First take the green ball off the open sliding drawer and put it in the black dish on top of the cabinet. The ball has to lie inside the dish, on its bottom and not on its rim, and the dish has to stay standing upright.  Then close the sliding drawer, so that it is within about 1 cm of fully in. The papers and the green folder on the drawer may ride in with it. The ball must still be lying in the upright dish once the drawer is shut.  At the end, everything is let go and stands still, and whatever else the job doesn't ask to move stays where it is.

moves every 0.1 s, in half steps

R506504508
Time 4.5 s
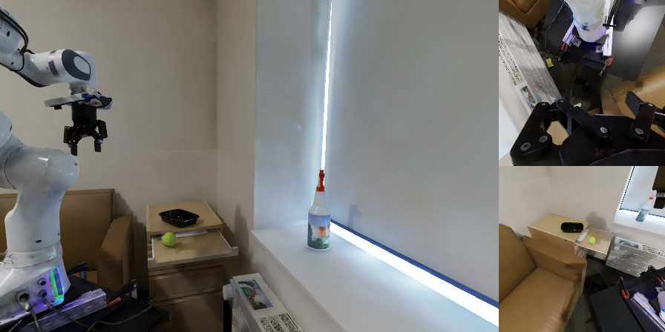C508 R363525491513596474403518519090e346454390

R509510517503500500500
R522524541507498501500
R536536563510498501500
R558558590514496503500
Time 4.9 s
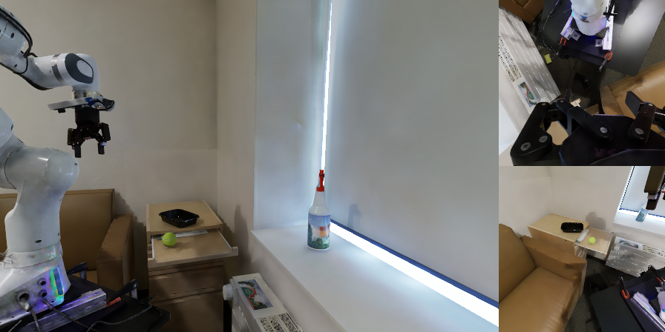C508 R365528496512597478403516519090e347453393

R575574609514496503500
R588592624517494503500
R591602633518494504500
R591612636518492504500
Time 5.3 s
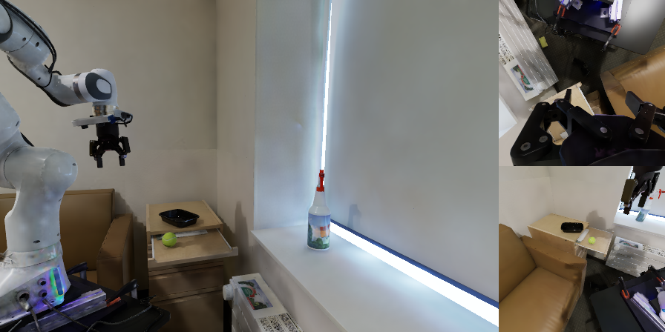C508 R376540514510599489403512519090e350448405

R590616634521492504500
R588620633521492504500
R587624632524492504500
R586628627524490504500
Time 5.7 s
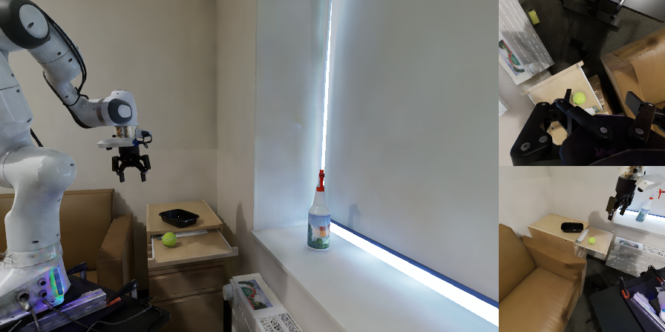C508 R387558533508600503402507518090e358444425

R584632626523490502500
R580636625521490504500
R578640626520492503500
R574646625520492503500
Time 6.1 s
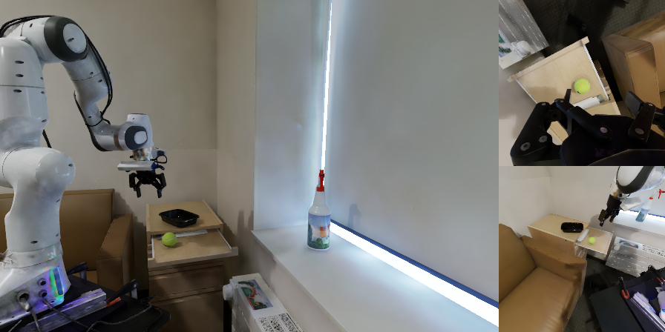C508 R397578549505599515401503515090e368446447

R570650623518492504500
R561646612517492503500
R553640601514494503500
R540620583511496503500
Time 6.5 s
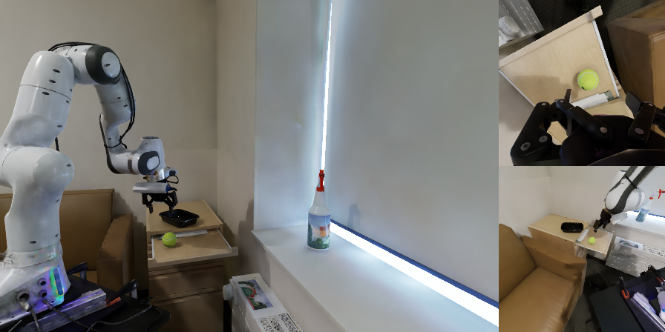C508 R404599562504597522401501512090e379456469

R529600567507498501500
R522570552506498500500
R518546539
R516522529
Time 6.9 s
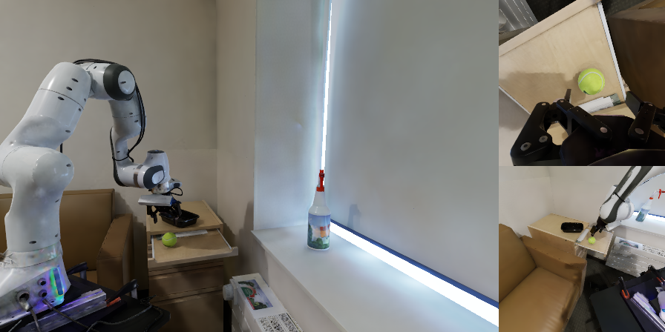C508 R406610568502597524401499512090e385464479

R513506521
R512498517
R510496513
R510496510
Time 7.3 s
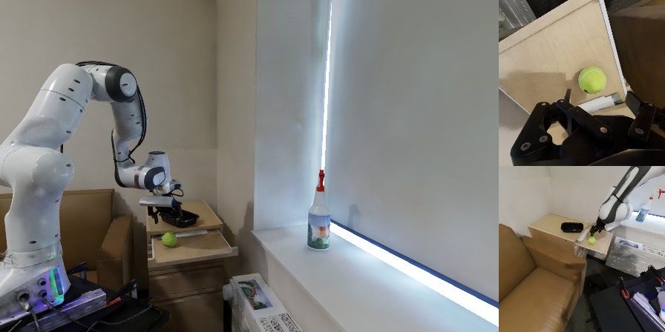C508 R407611569502597525401499512090e385466480

R509498508
R507498507
R503500506
hold
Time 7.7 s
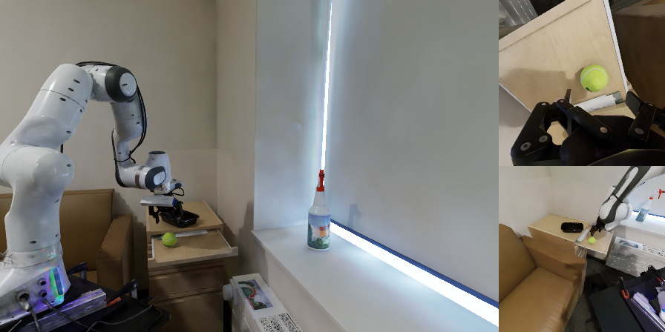C508 R408611570503597525401500511090e385466480

hold
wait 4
R501508501
R503516503
R504540507
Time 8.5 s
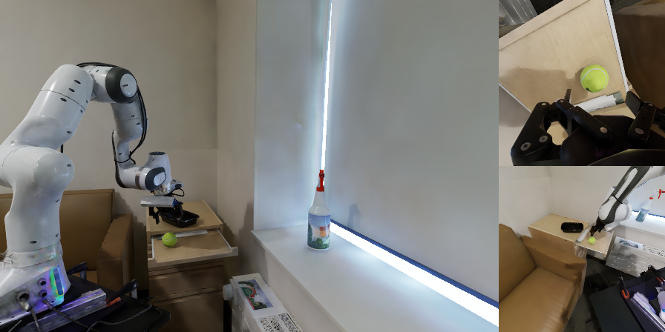C508 R408612570503597525401501511090e385467481

R506560511
R504578515
R505586521
R505584524
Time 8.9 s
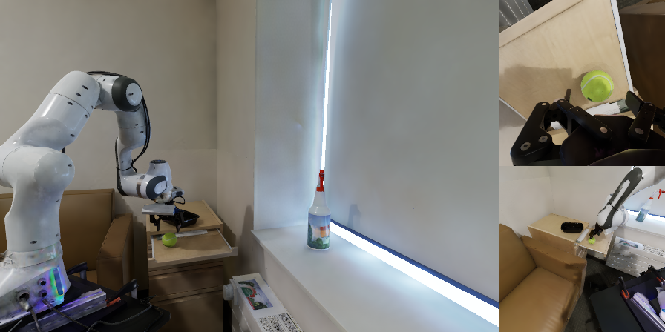C508 R408622571503597525401500511090e387473486

R503580525
R503566525
R503554523
R503538520
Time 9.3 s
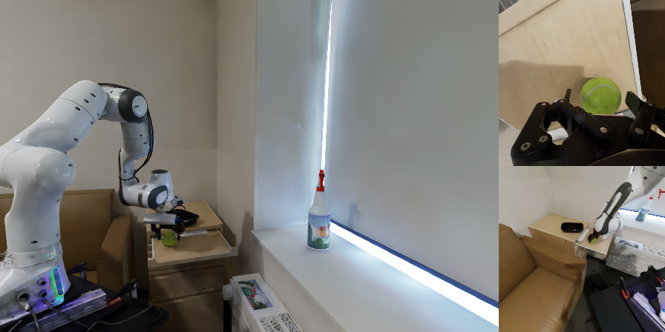C508 R409632574503597525401500511090e389481492

R502526516
R503514511
R502506507
R501500504
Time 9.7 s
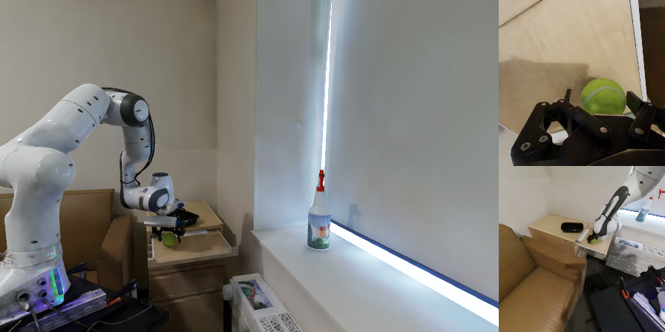C508 R409634575503597525401500511090e389484494

hold
hold
hold
hold
R499500501500500500460
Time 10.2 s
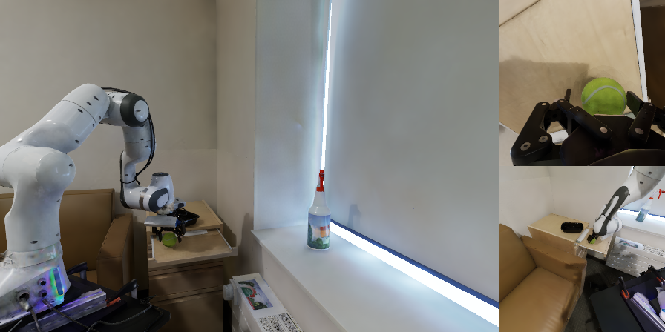C508 R409634575503597525401500511089e389484494

R499500501500500500460
R499500501500500500460
R499500499500500500460
R500500500500500500460
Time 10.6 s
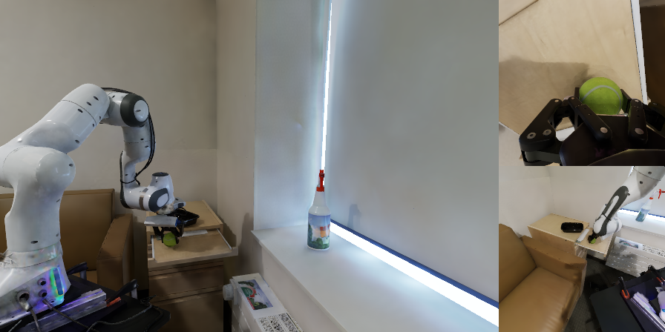C508 R409634576503597526401500511066e389484494

R500500497500500500460
R500500497500500500460
R499500499500500500460
hold
hold
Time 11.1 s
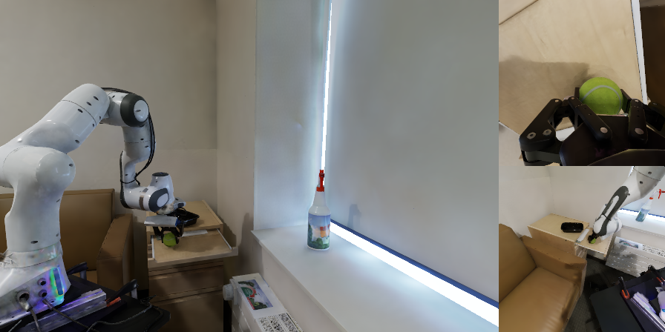C508 R409634576503597525401501511066e389484494

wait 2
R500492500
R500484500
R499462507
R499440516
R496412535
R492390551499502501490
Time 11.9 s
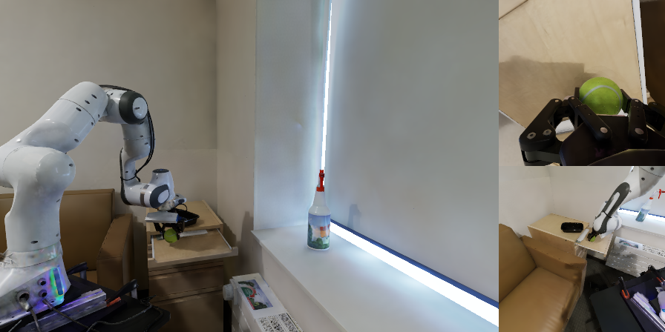C508 R410628579504596527401501511066e388482492

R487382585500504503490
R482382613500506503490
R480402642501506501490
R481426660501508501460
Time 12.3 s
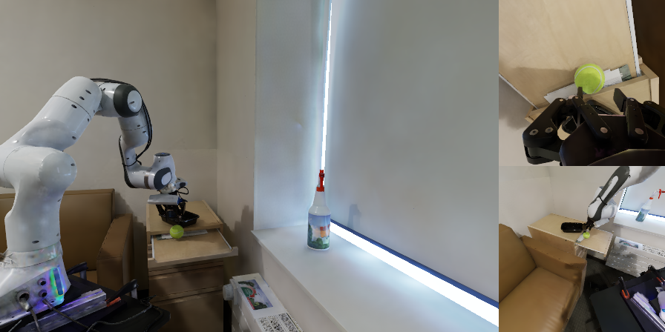C508 R408612595505596529401501513054e384478491

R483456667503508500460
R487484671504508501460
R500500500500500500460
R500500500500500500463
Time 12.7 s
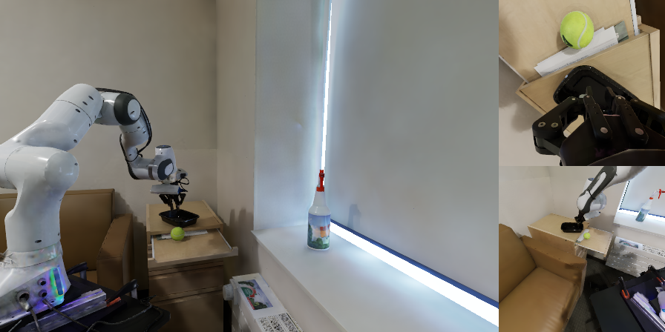C508 R405606613506595532401501515024e381484496

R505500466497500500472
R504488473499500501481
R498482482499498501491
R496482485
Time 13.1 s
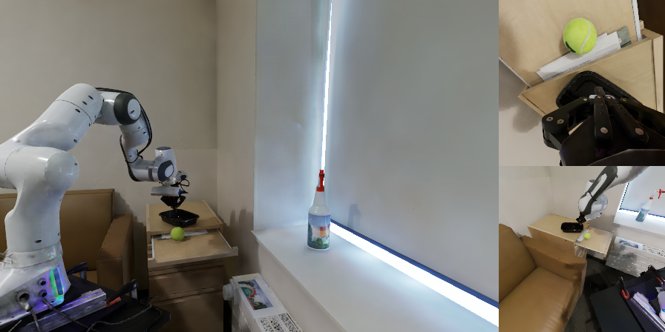C508 R406607611506595531401501516000e381483496

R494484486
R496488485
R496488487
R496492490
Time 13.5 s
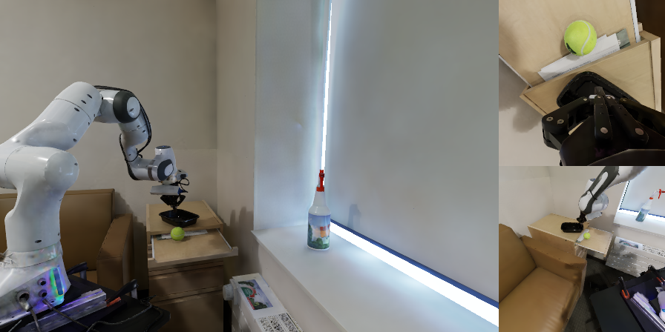C508 R406606610506595531401501515000e381482495

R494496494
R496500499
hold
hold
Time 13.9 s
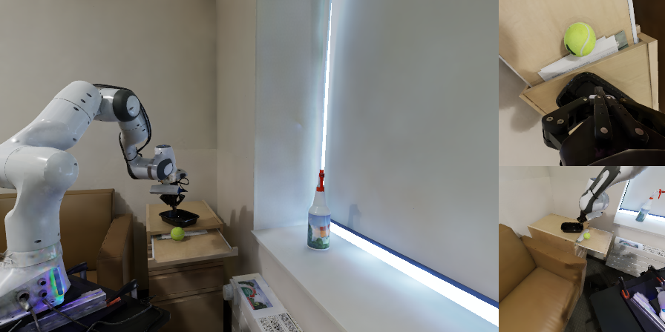C508 R406605609506595531401501514000e381481494

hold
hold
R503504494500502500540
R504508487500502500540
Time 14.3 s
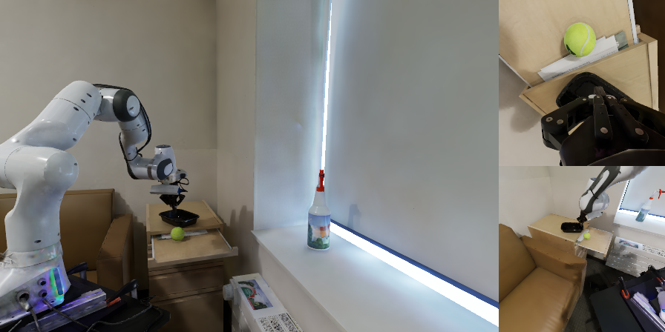C508 R406605609505595531401501515007e381481494

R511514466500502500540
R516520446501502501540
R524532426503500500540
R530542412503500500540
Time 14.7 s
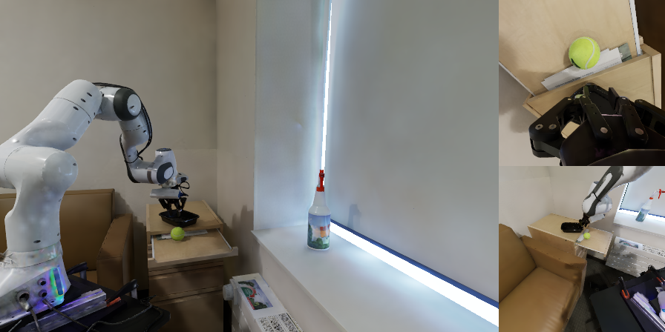C508 R408610602505595530401501515043e383480493

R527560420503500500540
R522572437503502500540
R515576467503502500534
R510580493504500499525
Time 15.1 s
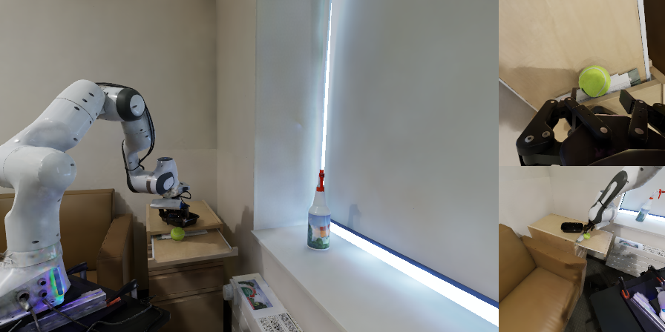C508 R412620591505596529401501515079e387481493

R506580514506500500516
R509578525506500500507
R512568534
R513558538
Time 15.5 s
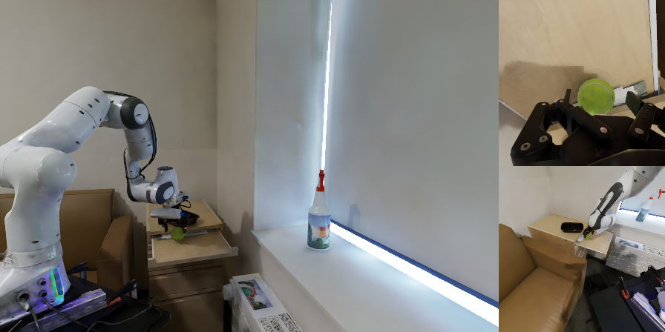C508 R412629591505596528401500515090e388487496

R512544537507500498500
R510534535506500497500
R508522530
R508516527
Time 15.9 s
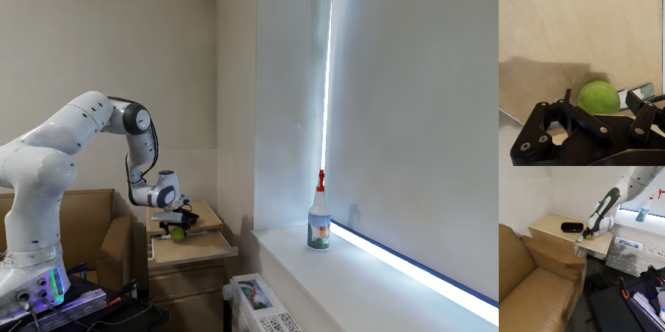C508 R412633592505596529401500515090e389491498

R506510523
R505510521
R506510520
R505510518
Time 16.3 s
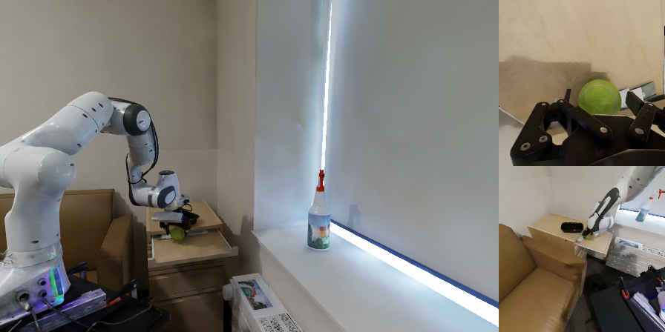C508 R413633593505595530401500515090e389492498

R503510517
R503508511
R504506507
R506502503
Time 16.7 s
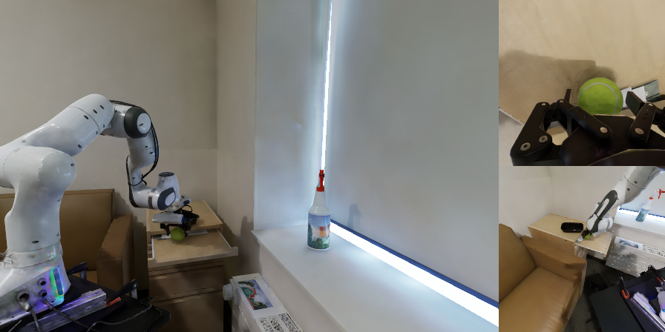C508 R413635595505595531401501514090e389494499

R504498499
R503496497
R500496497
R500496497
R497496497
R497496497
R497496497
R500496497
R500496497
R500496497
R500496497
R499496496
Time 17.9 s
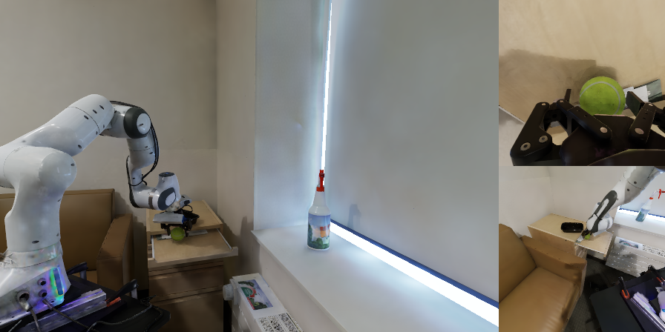C508 R413635596506595531401501514090e389494499

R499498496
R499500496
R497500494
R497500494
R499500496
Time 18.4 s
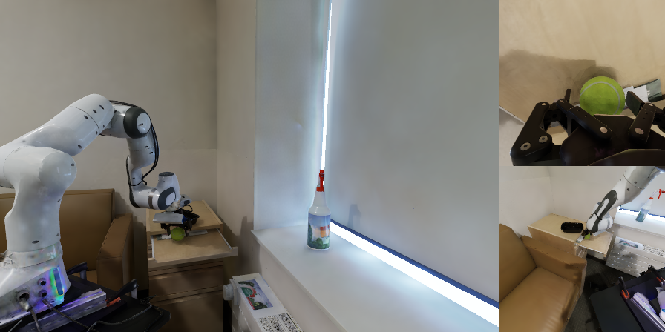C508 R413635595506595531401501515090e388494499

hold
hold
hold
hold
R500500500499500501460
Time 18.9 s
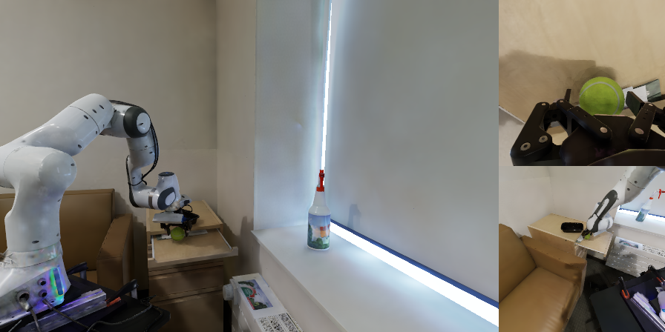C508 R413634595506595531401501515089e388494499

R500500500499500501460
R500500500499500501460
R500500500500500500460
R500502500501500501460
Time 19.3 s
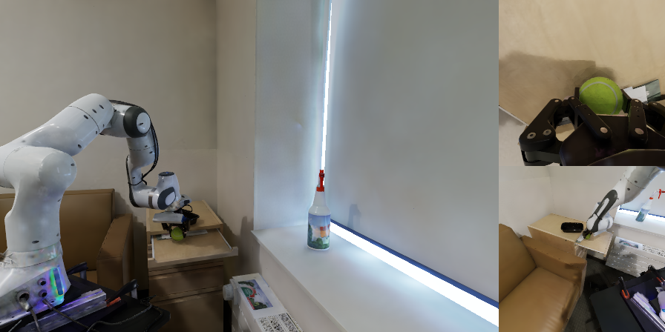C508 R413634595506595531401501515066e388494499

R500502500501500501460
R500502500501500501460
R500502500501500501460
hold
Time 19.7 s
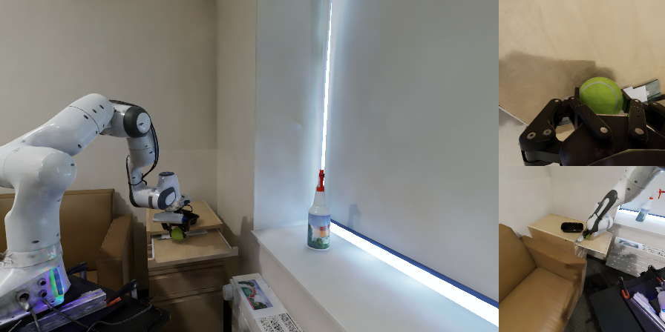C508 R413634595506595531401501515066e389494499

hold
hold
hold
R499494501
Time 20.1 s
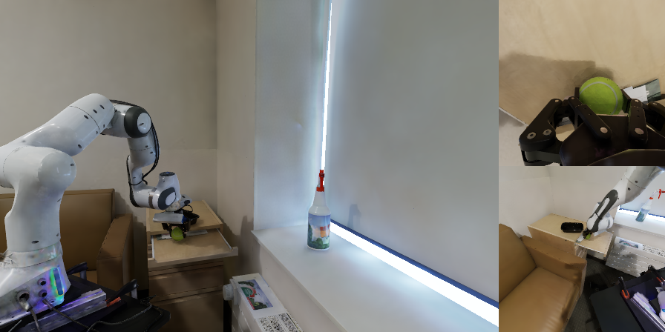C508 R413634595505595531401500516066e389493499

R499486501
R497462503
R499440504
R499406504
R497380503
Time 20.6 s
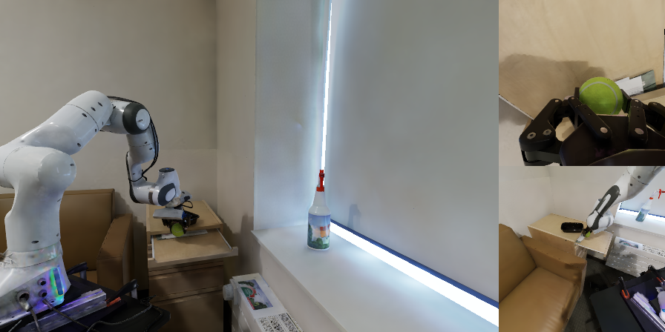C508 R413627597505594532401500515066e388489497

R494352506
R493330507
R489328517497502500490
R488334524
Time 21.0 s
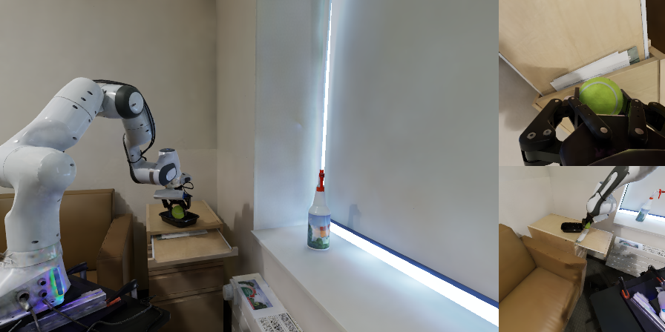C508 R413605601505594533401501514066e386477490

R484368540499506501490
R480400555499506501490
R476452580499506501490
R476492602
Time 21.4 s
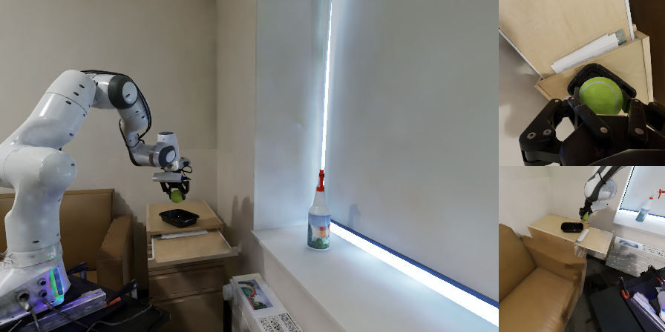C508 R410589607505594532401500516066e382472487

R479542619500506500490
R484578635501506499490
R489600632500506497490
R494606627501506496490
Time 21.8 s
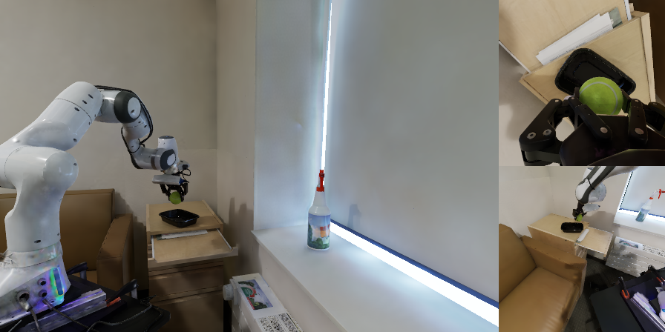C508 R405597621504595532402498518066e381484496

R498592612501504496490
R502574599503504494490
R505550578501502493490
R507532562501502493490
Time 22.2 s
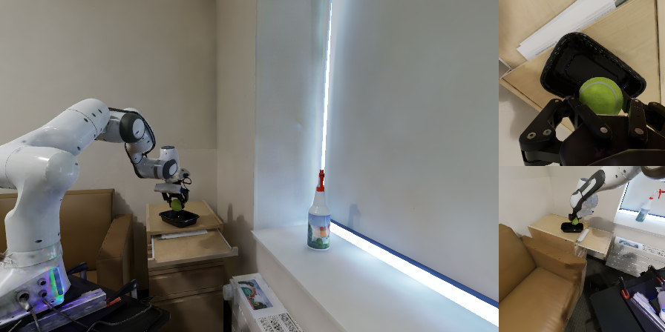C508 R404608631503594533402497518066e381499503

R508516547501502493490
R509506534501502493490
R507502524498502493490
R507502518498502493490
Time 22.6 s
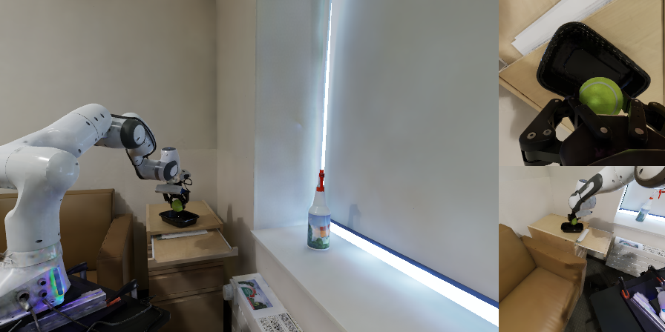C508 R404609634503594533402497519066e381504505

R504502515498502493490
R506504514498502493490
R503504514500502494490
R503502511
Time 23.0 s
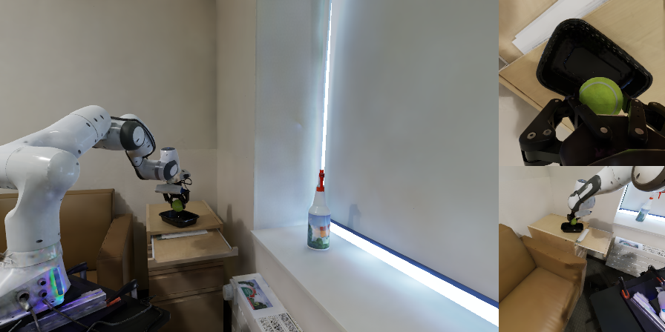C508 R404609635505594533402499520066e380506505

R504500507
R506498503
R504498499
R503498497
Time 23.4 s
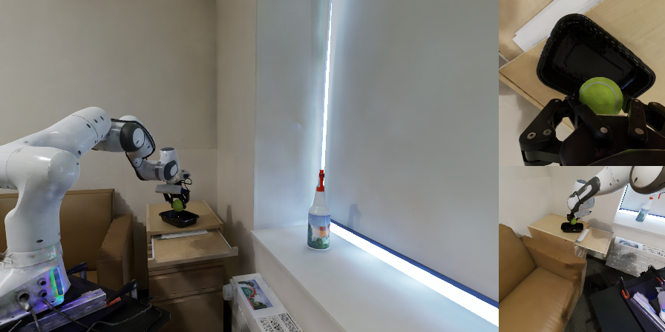C508 R405609636507594533402500520066e379507506

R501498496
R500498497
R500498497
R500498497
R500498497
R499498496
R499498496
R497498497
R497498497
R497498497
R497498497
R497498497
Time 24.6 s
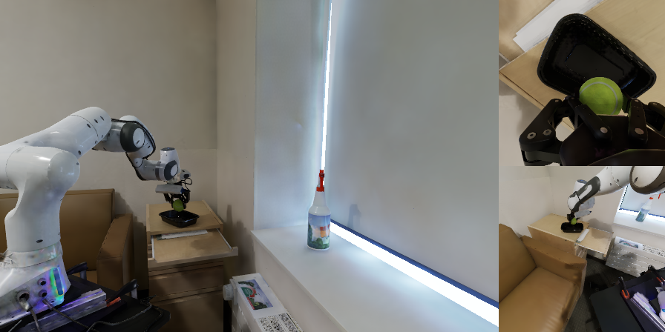C508 R405609636506594533402500520066e380507506

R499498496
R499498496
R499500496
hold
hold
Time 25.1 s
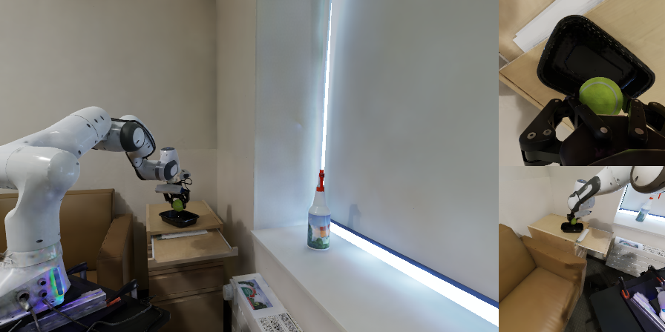C508 R405609636506594533402500520066e380507506

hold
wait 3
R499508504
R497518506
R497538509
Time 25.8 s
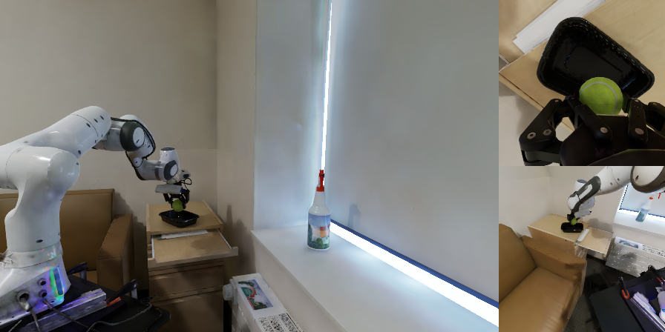C508 R404610635506594532402499520066e380507506

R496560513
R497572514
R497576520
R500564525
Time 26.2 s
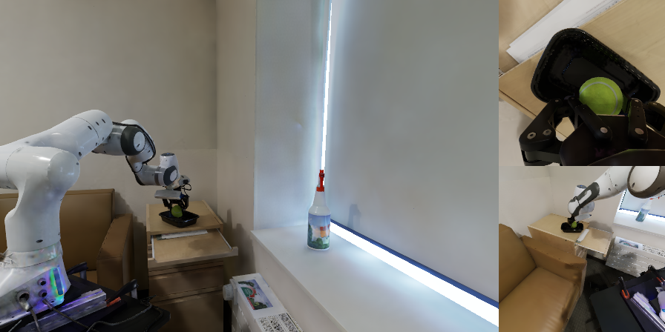C508 R403618633505595530402499520066e380511507

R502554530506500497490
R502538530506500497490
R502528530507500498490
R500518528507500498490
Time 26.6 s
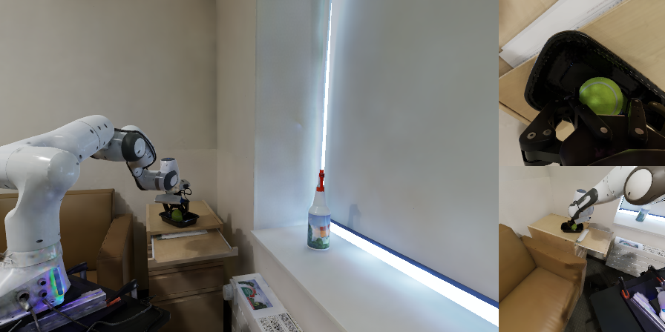C508 R404623634505595530402499520066e380516507

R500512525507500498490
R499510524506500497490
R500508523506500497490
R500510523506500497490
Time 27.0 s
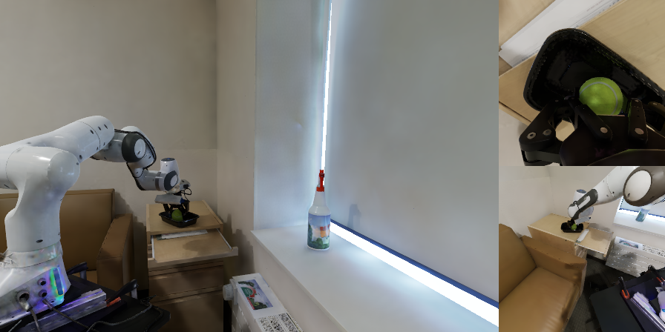C508 R404623634505595530402499520066e380517507

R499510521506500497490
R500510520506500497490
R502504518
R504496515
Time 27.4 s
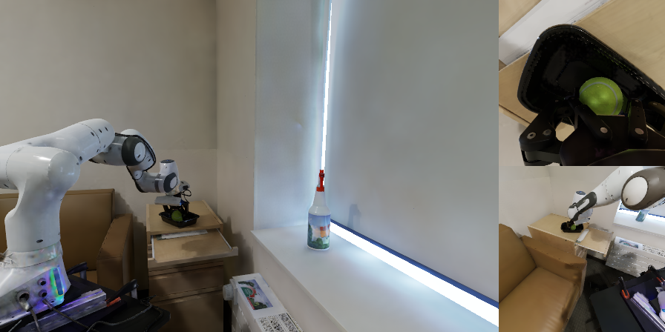C508 R403625636506594532402500519066e380519508

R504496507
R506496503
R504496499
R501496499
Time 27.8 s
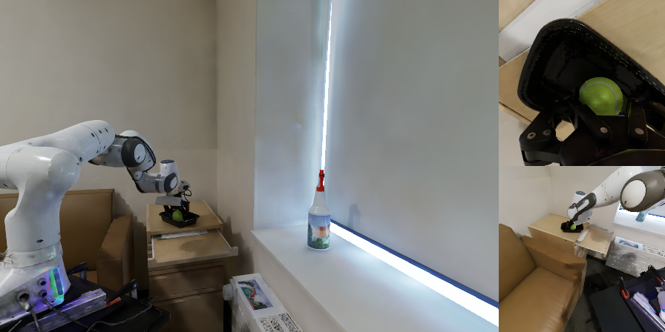C508 R404625637507594533402500519066e379521508

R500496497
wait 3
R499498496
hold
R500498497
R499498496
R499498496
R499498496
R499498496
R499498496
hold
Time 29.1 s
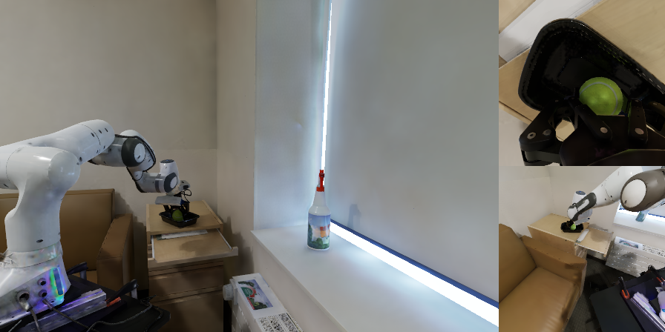C508 R404624637507594533402500520066e379520508

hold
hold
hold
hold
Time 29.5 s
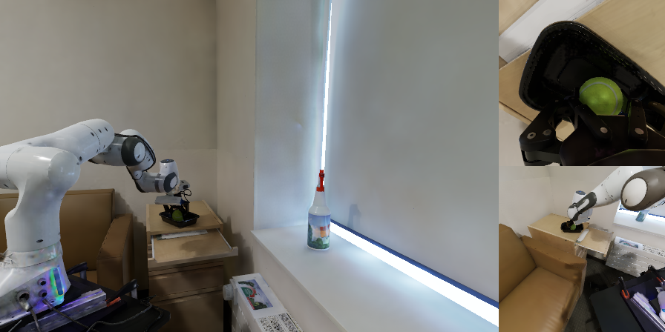C508 R404624637507594533402500520066e379520508

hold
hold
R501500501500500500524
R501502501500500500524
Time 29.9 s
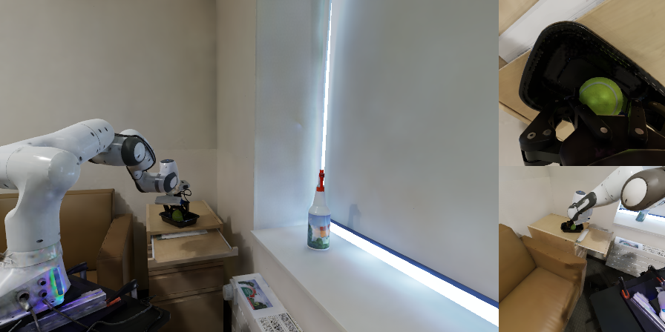C508 R404624637507594533402500520069e379520508

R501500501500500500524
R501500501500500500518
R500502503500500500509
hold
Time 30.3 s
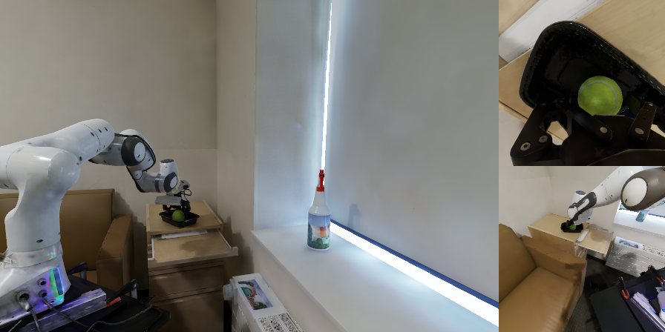C508 R404624637507594533402500520090e379520508

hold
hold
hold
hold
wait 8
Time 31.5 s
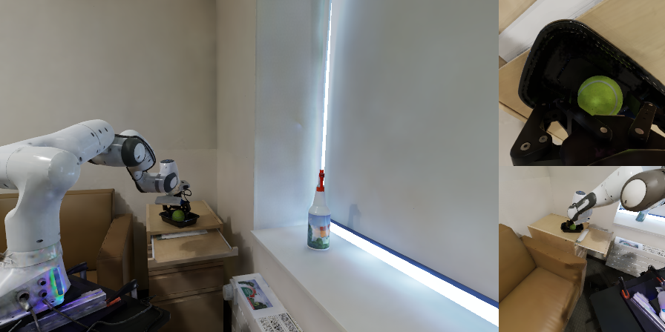C508 R404625637507594533402500520090e379520508

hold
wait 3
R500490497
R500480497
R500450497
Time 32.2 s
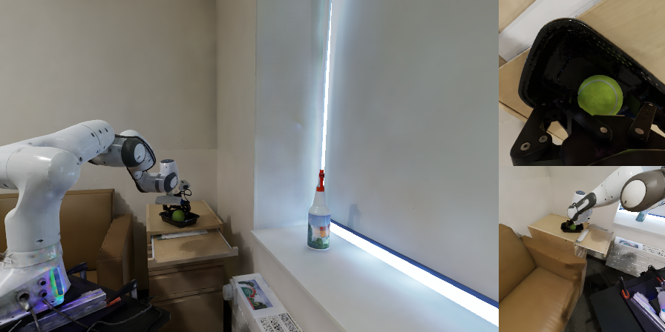C508 R404624638507594533402500520090e379520508

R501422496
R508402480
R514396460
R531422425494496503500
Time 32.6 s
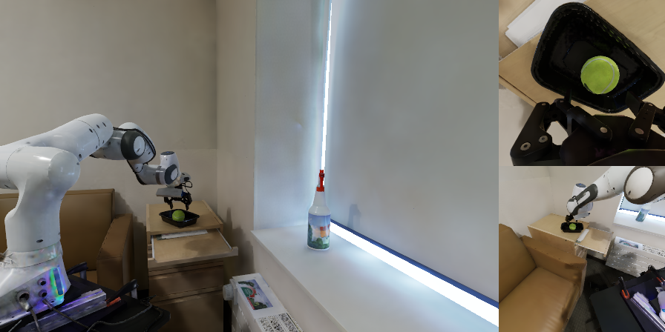C508 R406612639508593535402501520090e380513507

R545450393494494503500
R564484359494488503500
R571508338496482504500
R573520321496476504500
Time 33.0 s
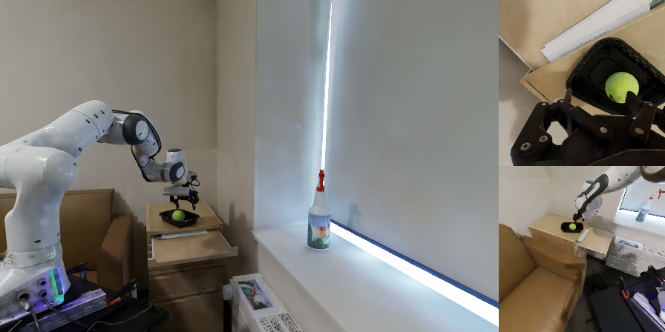C508 R419611625508594532402502517090e387499502

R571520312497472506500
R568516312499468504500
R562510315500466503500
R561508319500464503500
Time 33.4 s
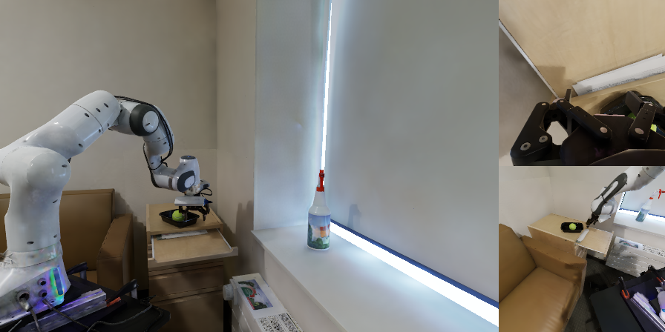C508 R435617600502595530400500506090e400490492

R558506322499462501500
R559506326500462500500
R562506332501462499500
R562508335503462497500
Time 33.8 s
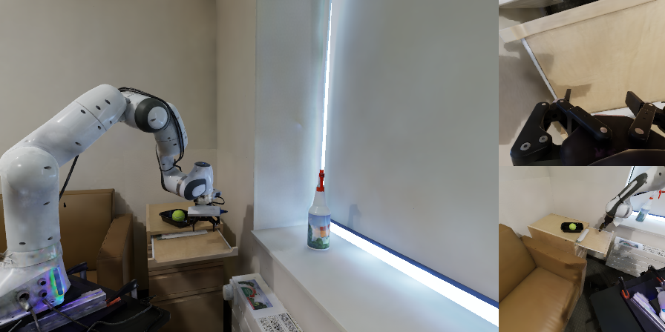C508 R449622576496596528400498491090e414486478

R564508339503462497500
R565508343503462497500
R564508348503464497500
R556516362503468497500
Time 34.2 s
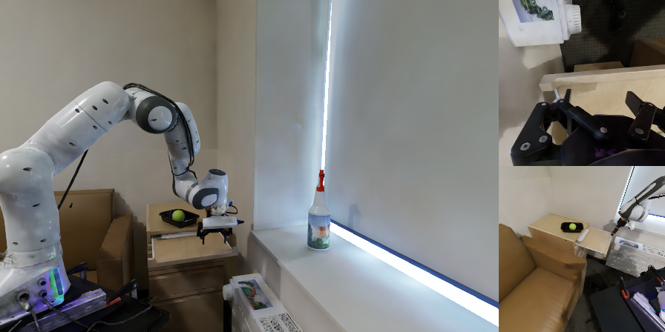C508 R464627551493596527403499478090e425485464

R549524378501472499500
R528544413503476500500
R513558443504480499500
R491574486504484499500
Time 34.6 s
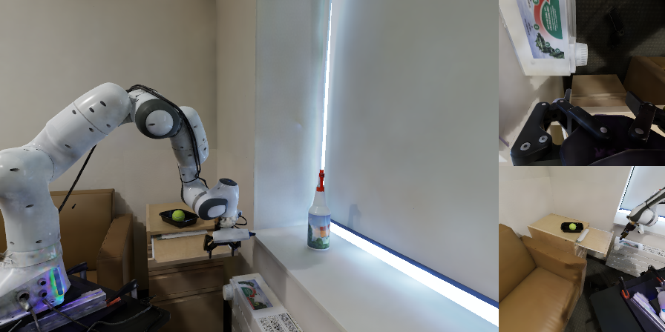C508 R472634535490596525404497471090e431489455

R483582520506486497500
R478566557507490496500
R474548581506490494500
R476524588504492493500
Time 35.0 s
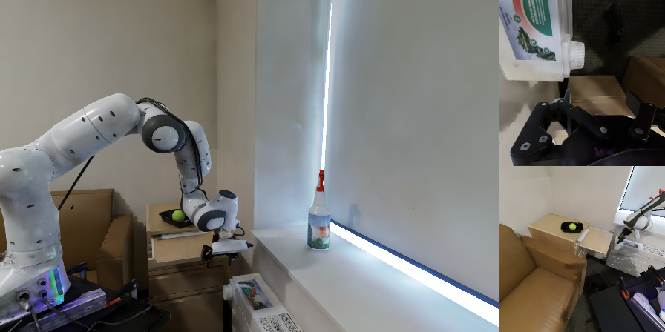C508 R468645539487596525405496468090e434497459

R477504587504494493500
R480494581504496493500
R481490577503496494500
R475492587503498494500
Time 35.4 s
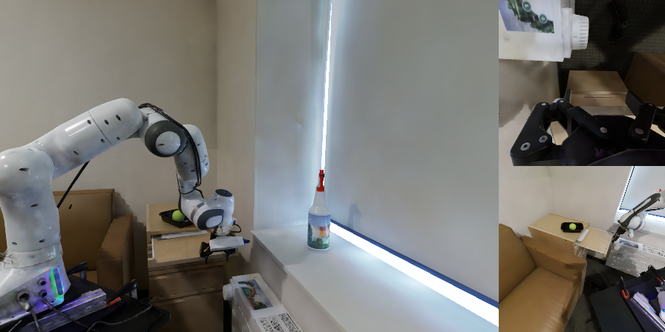C508 R465646550489596526406498467090e431501466

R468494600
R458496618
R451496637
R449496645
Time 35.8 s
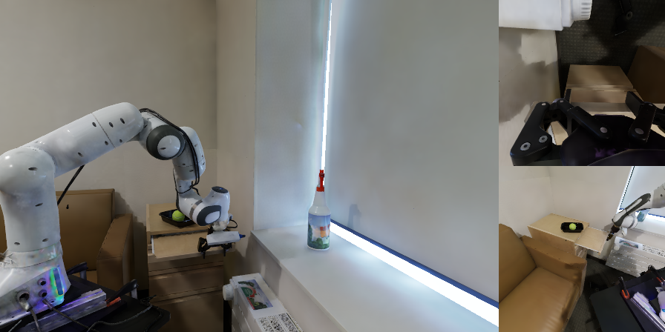C508 R460646565490596526406499467090e427504474

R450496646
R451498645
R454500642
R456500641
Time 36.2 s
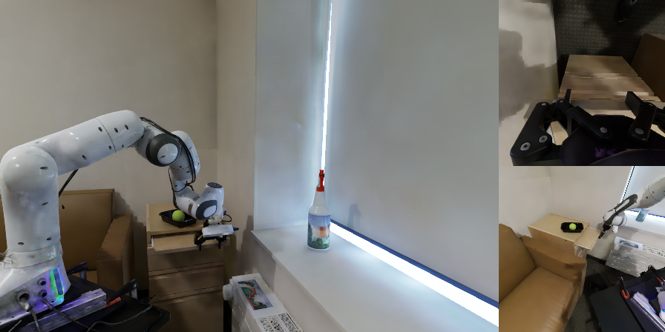C508 R453646584490596525406499466090e420511485

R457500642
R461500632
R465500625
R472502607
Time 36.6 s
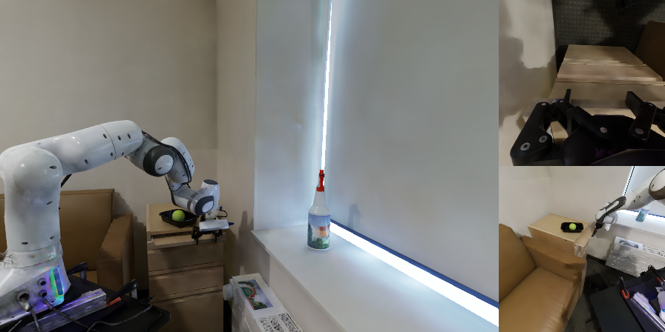C508 R446646600490596525406499466090e413521492

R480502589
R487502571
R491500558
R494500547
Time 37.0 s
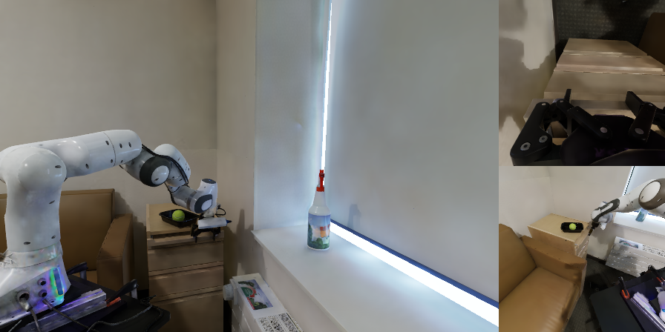C508 R444646609490596525406499466090e408530496

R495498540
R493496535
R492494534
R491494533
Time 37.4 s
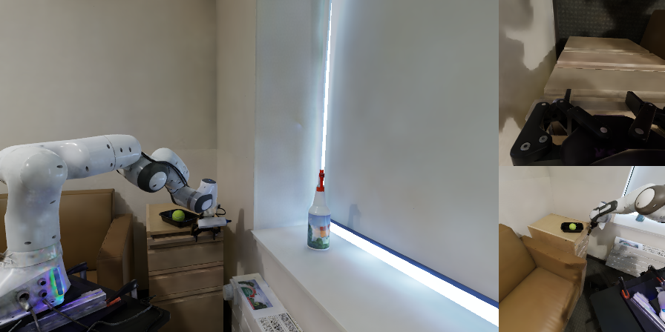C508 R443647612490596525406499466090e406535497

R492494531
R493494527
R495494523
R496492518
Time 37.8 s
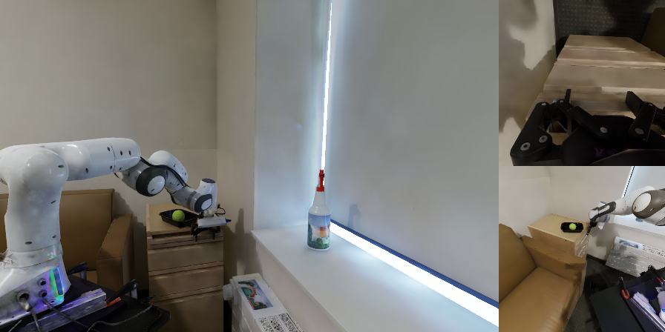C508 R443647614491596525406500466090e404538497

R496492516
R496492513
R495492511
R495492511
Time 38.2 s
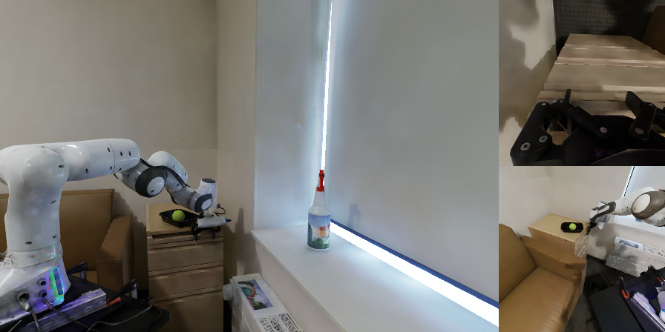C508 R443647614490596526406499466090e404538497

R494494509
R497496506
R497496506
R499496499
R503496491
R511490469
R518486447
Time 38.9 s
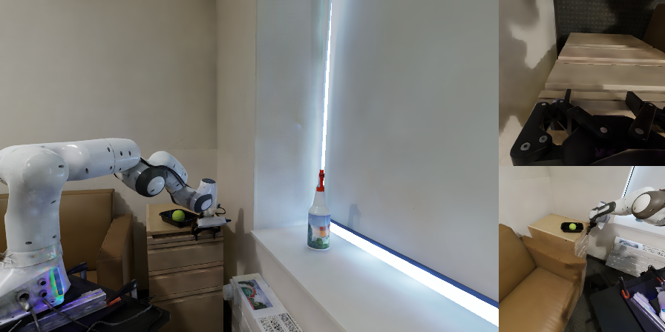C508 R444647614491596527405500467090e404537497

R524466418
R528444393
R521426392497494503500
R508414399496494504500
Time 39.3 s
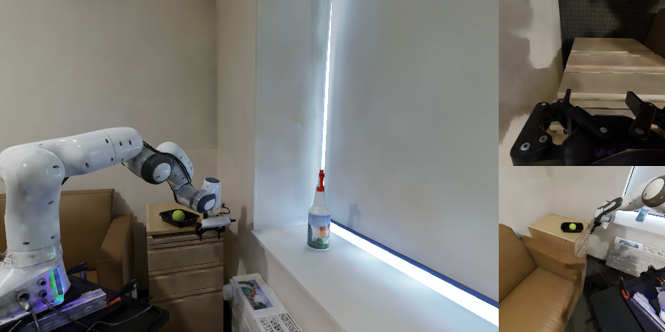C508 R451642606492596528405501469090e411525494

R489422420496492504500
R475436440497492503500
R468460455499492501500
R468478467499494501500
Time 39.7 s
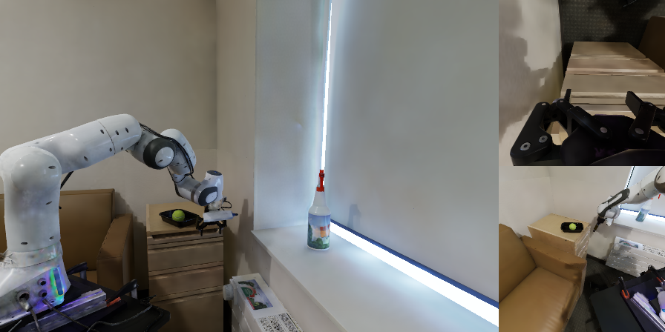C508 R452634600491596527405500468090e414513490

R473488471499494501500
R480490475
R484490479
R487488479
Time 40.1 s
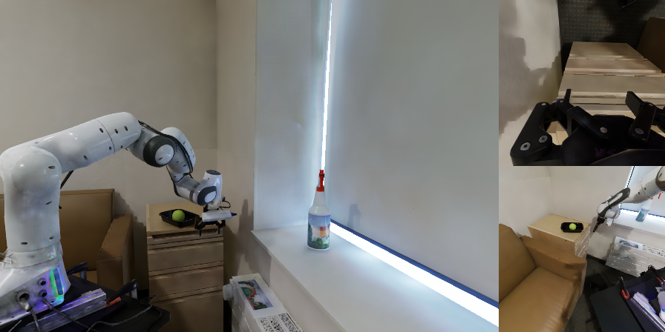C508 R451633600491596527405501468090e414511490

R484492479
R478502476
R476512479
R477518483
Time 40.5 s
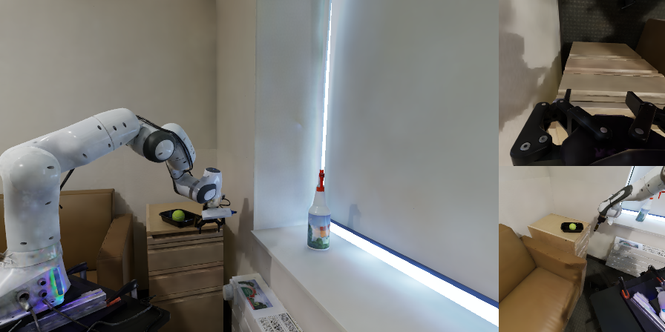C508 R450631598491596527406500466090e415508489

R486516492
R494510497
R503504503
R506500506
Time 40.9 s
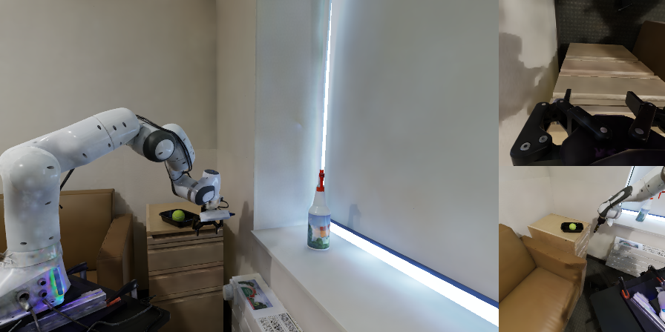C508 R448633596490596526406499466090e415508489

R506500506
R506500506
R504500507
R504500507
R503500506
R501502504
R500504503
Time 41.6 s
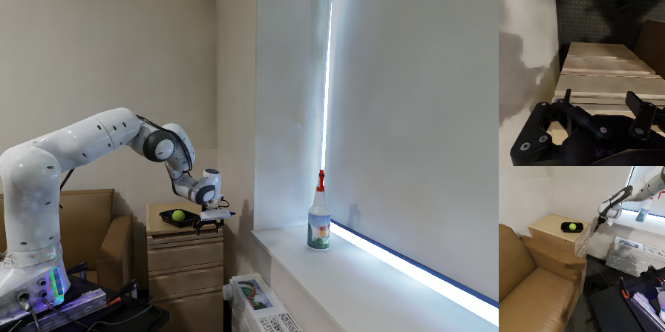C508 R449632597490596527406500466090e415508489

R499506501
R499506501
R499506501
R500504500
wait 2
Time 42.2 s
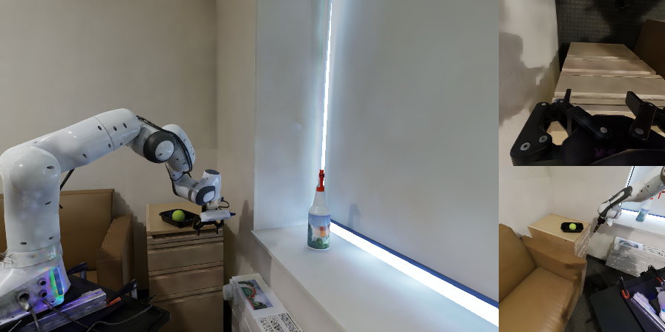C508 R449633597490596527406499466090e415509489

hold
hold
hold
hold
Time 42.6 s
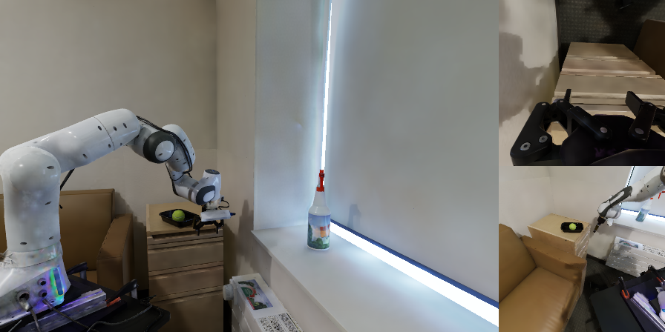C508 R449633597490596526406499466090e415509489

hold
hold
hold
hold
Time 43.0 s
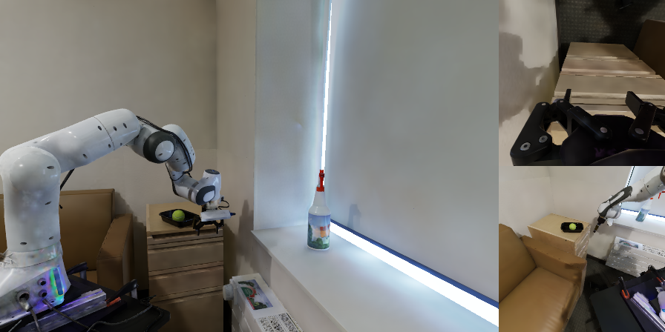C508 R449633597490596526406499466090e415509489

hold
hold
hold
hold
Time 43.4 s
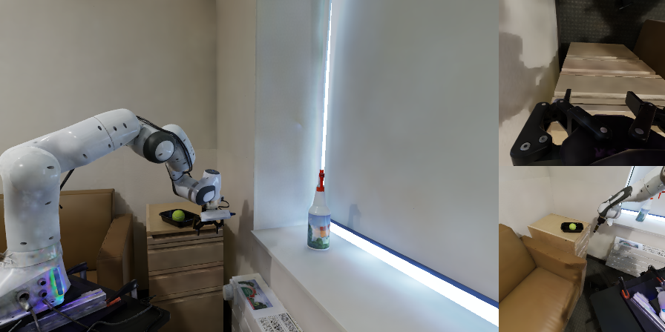C508 R449633597490596526406499466090e415509489

hold
hold
hold
hold
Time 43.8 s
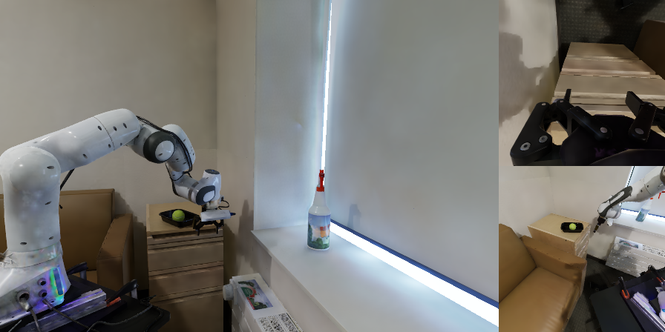C508 R449633597490596526406499466090e415509489

done
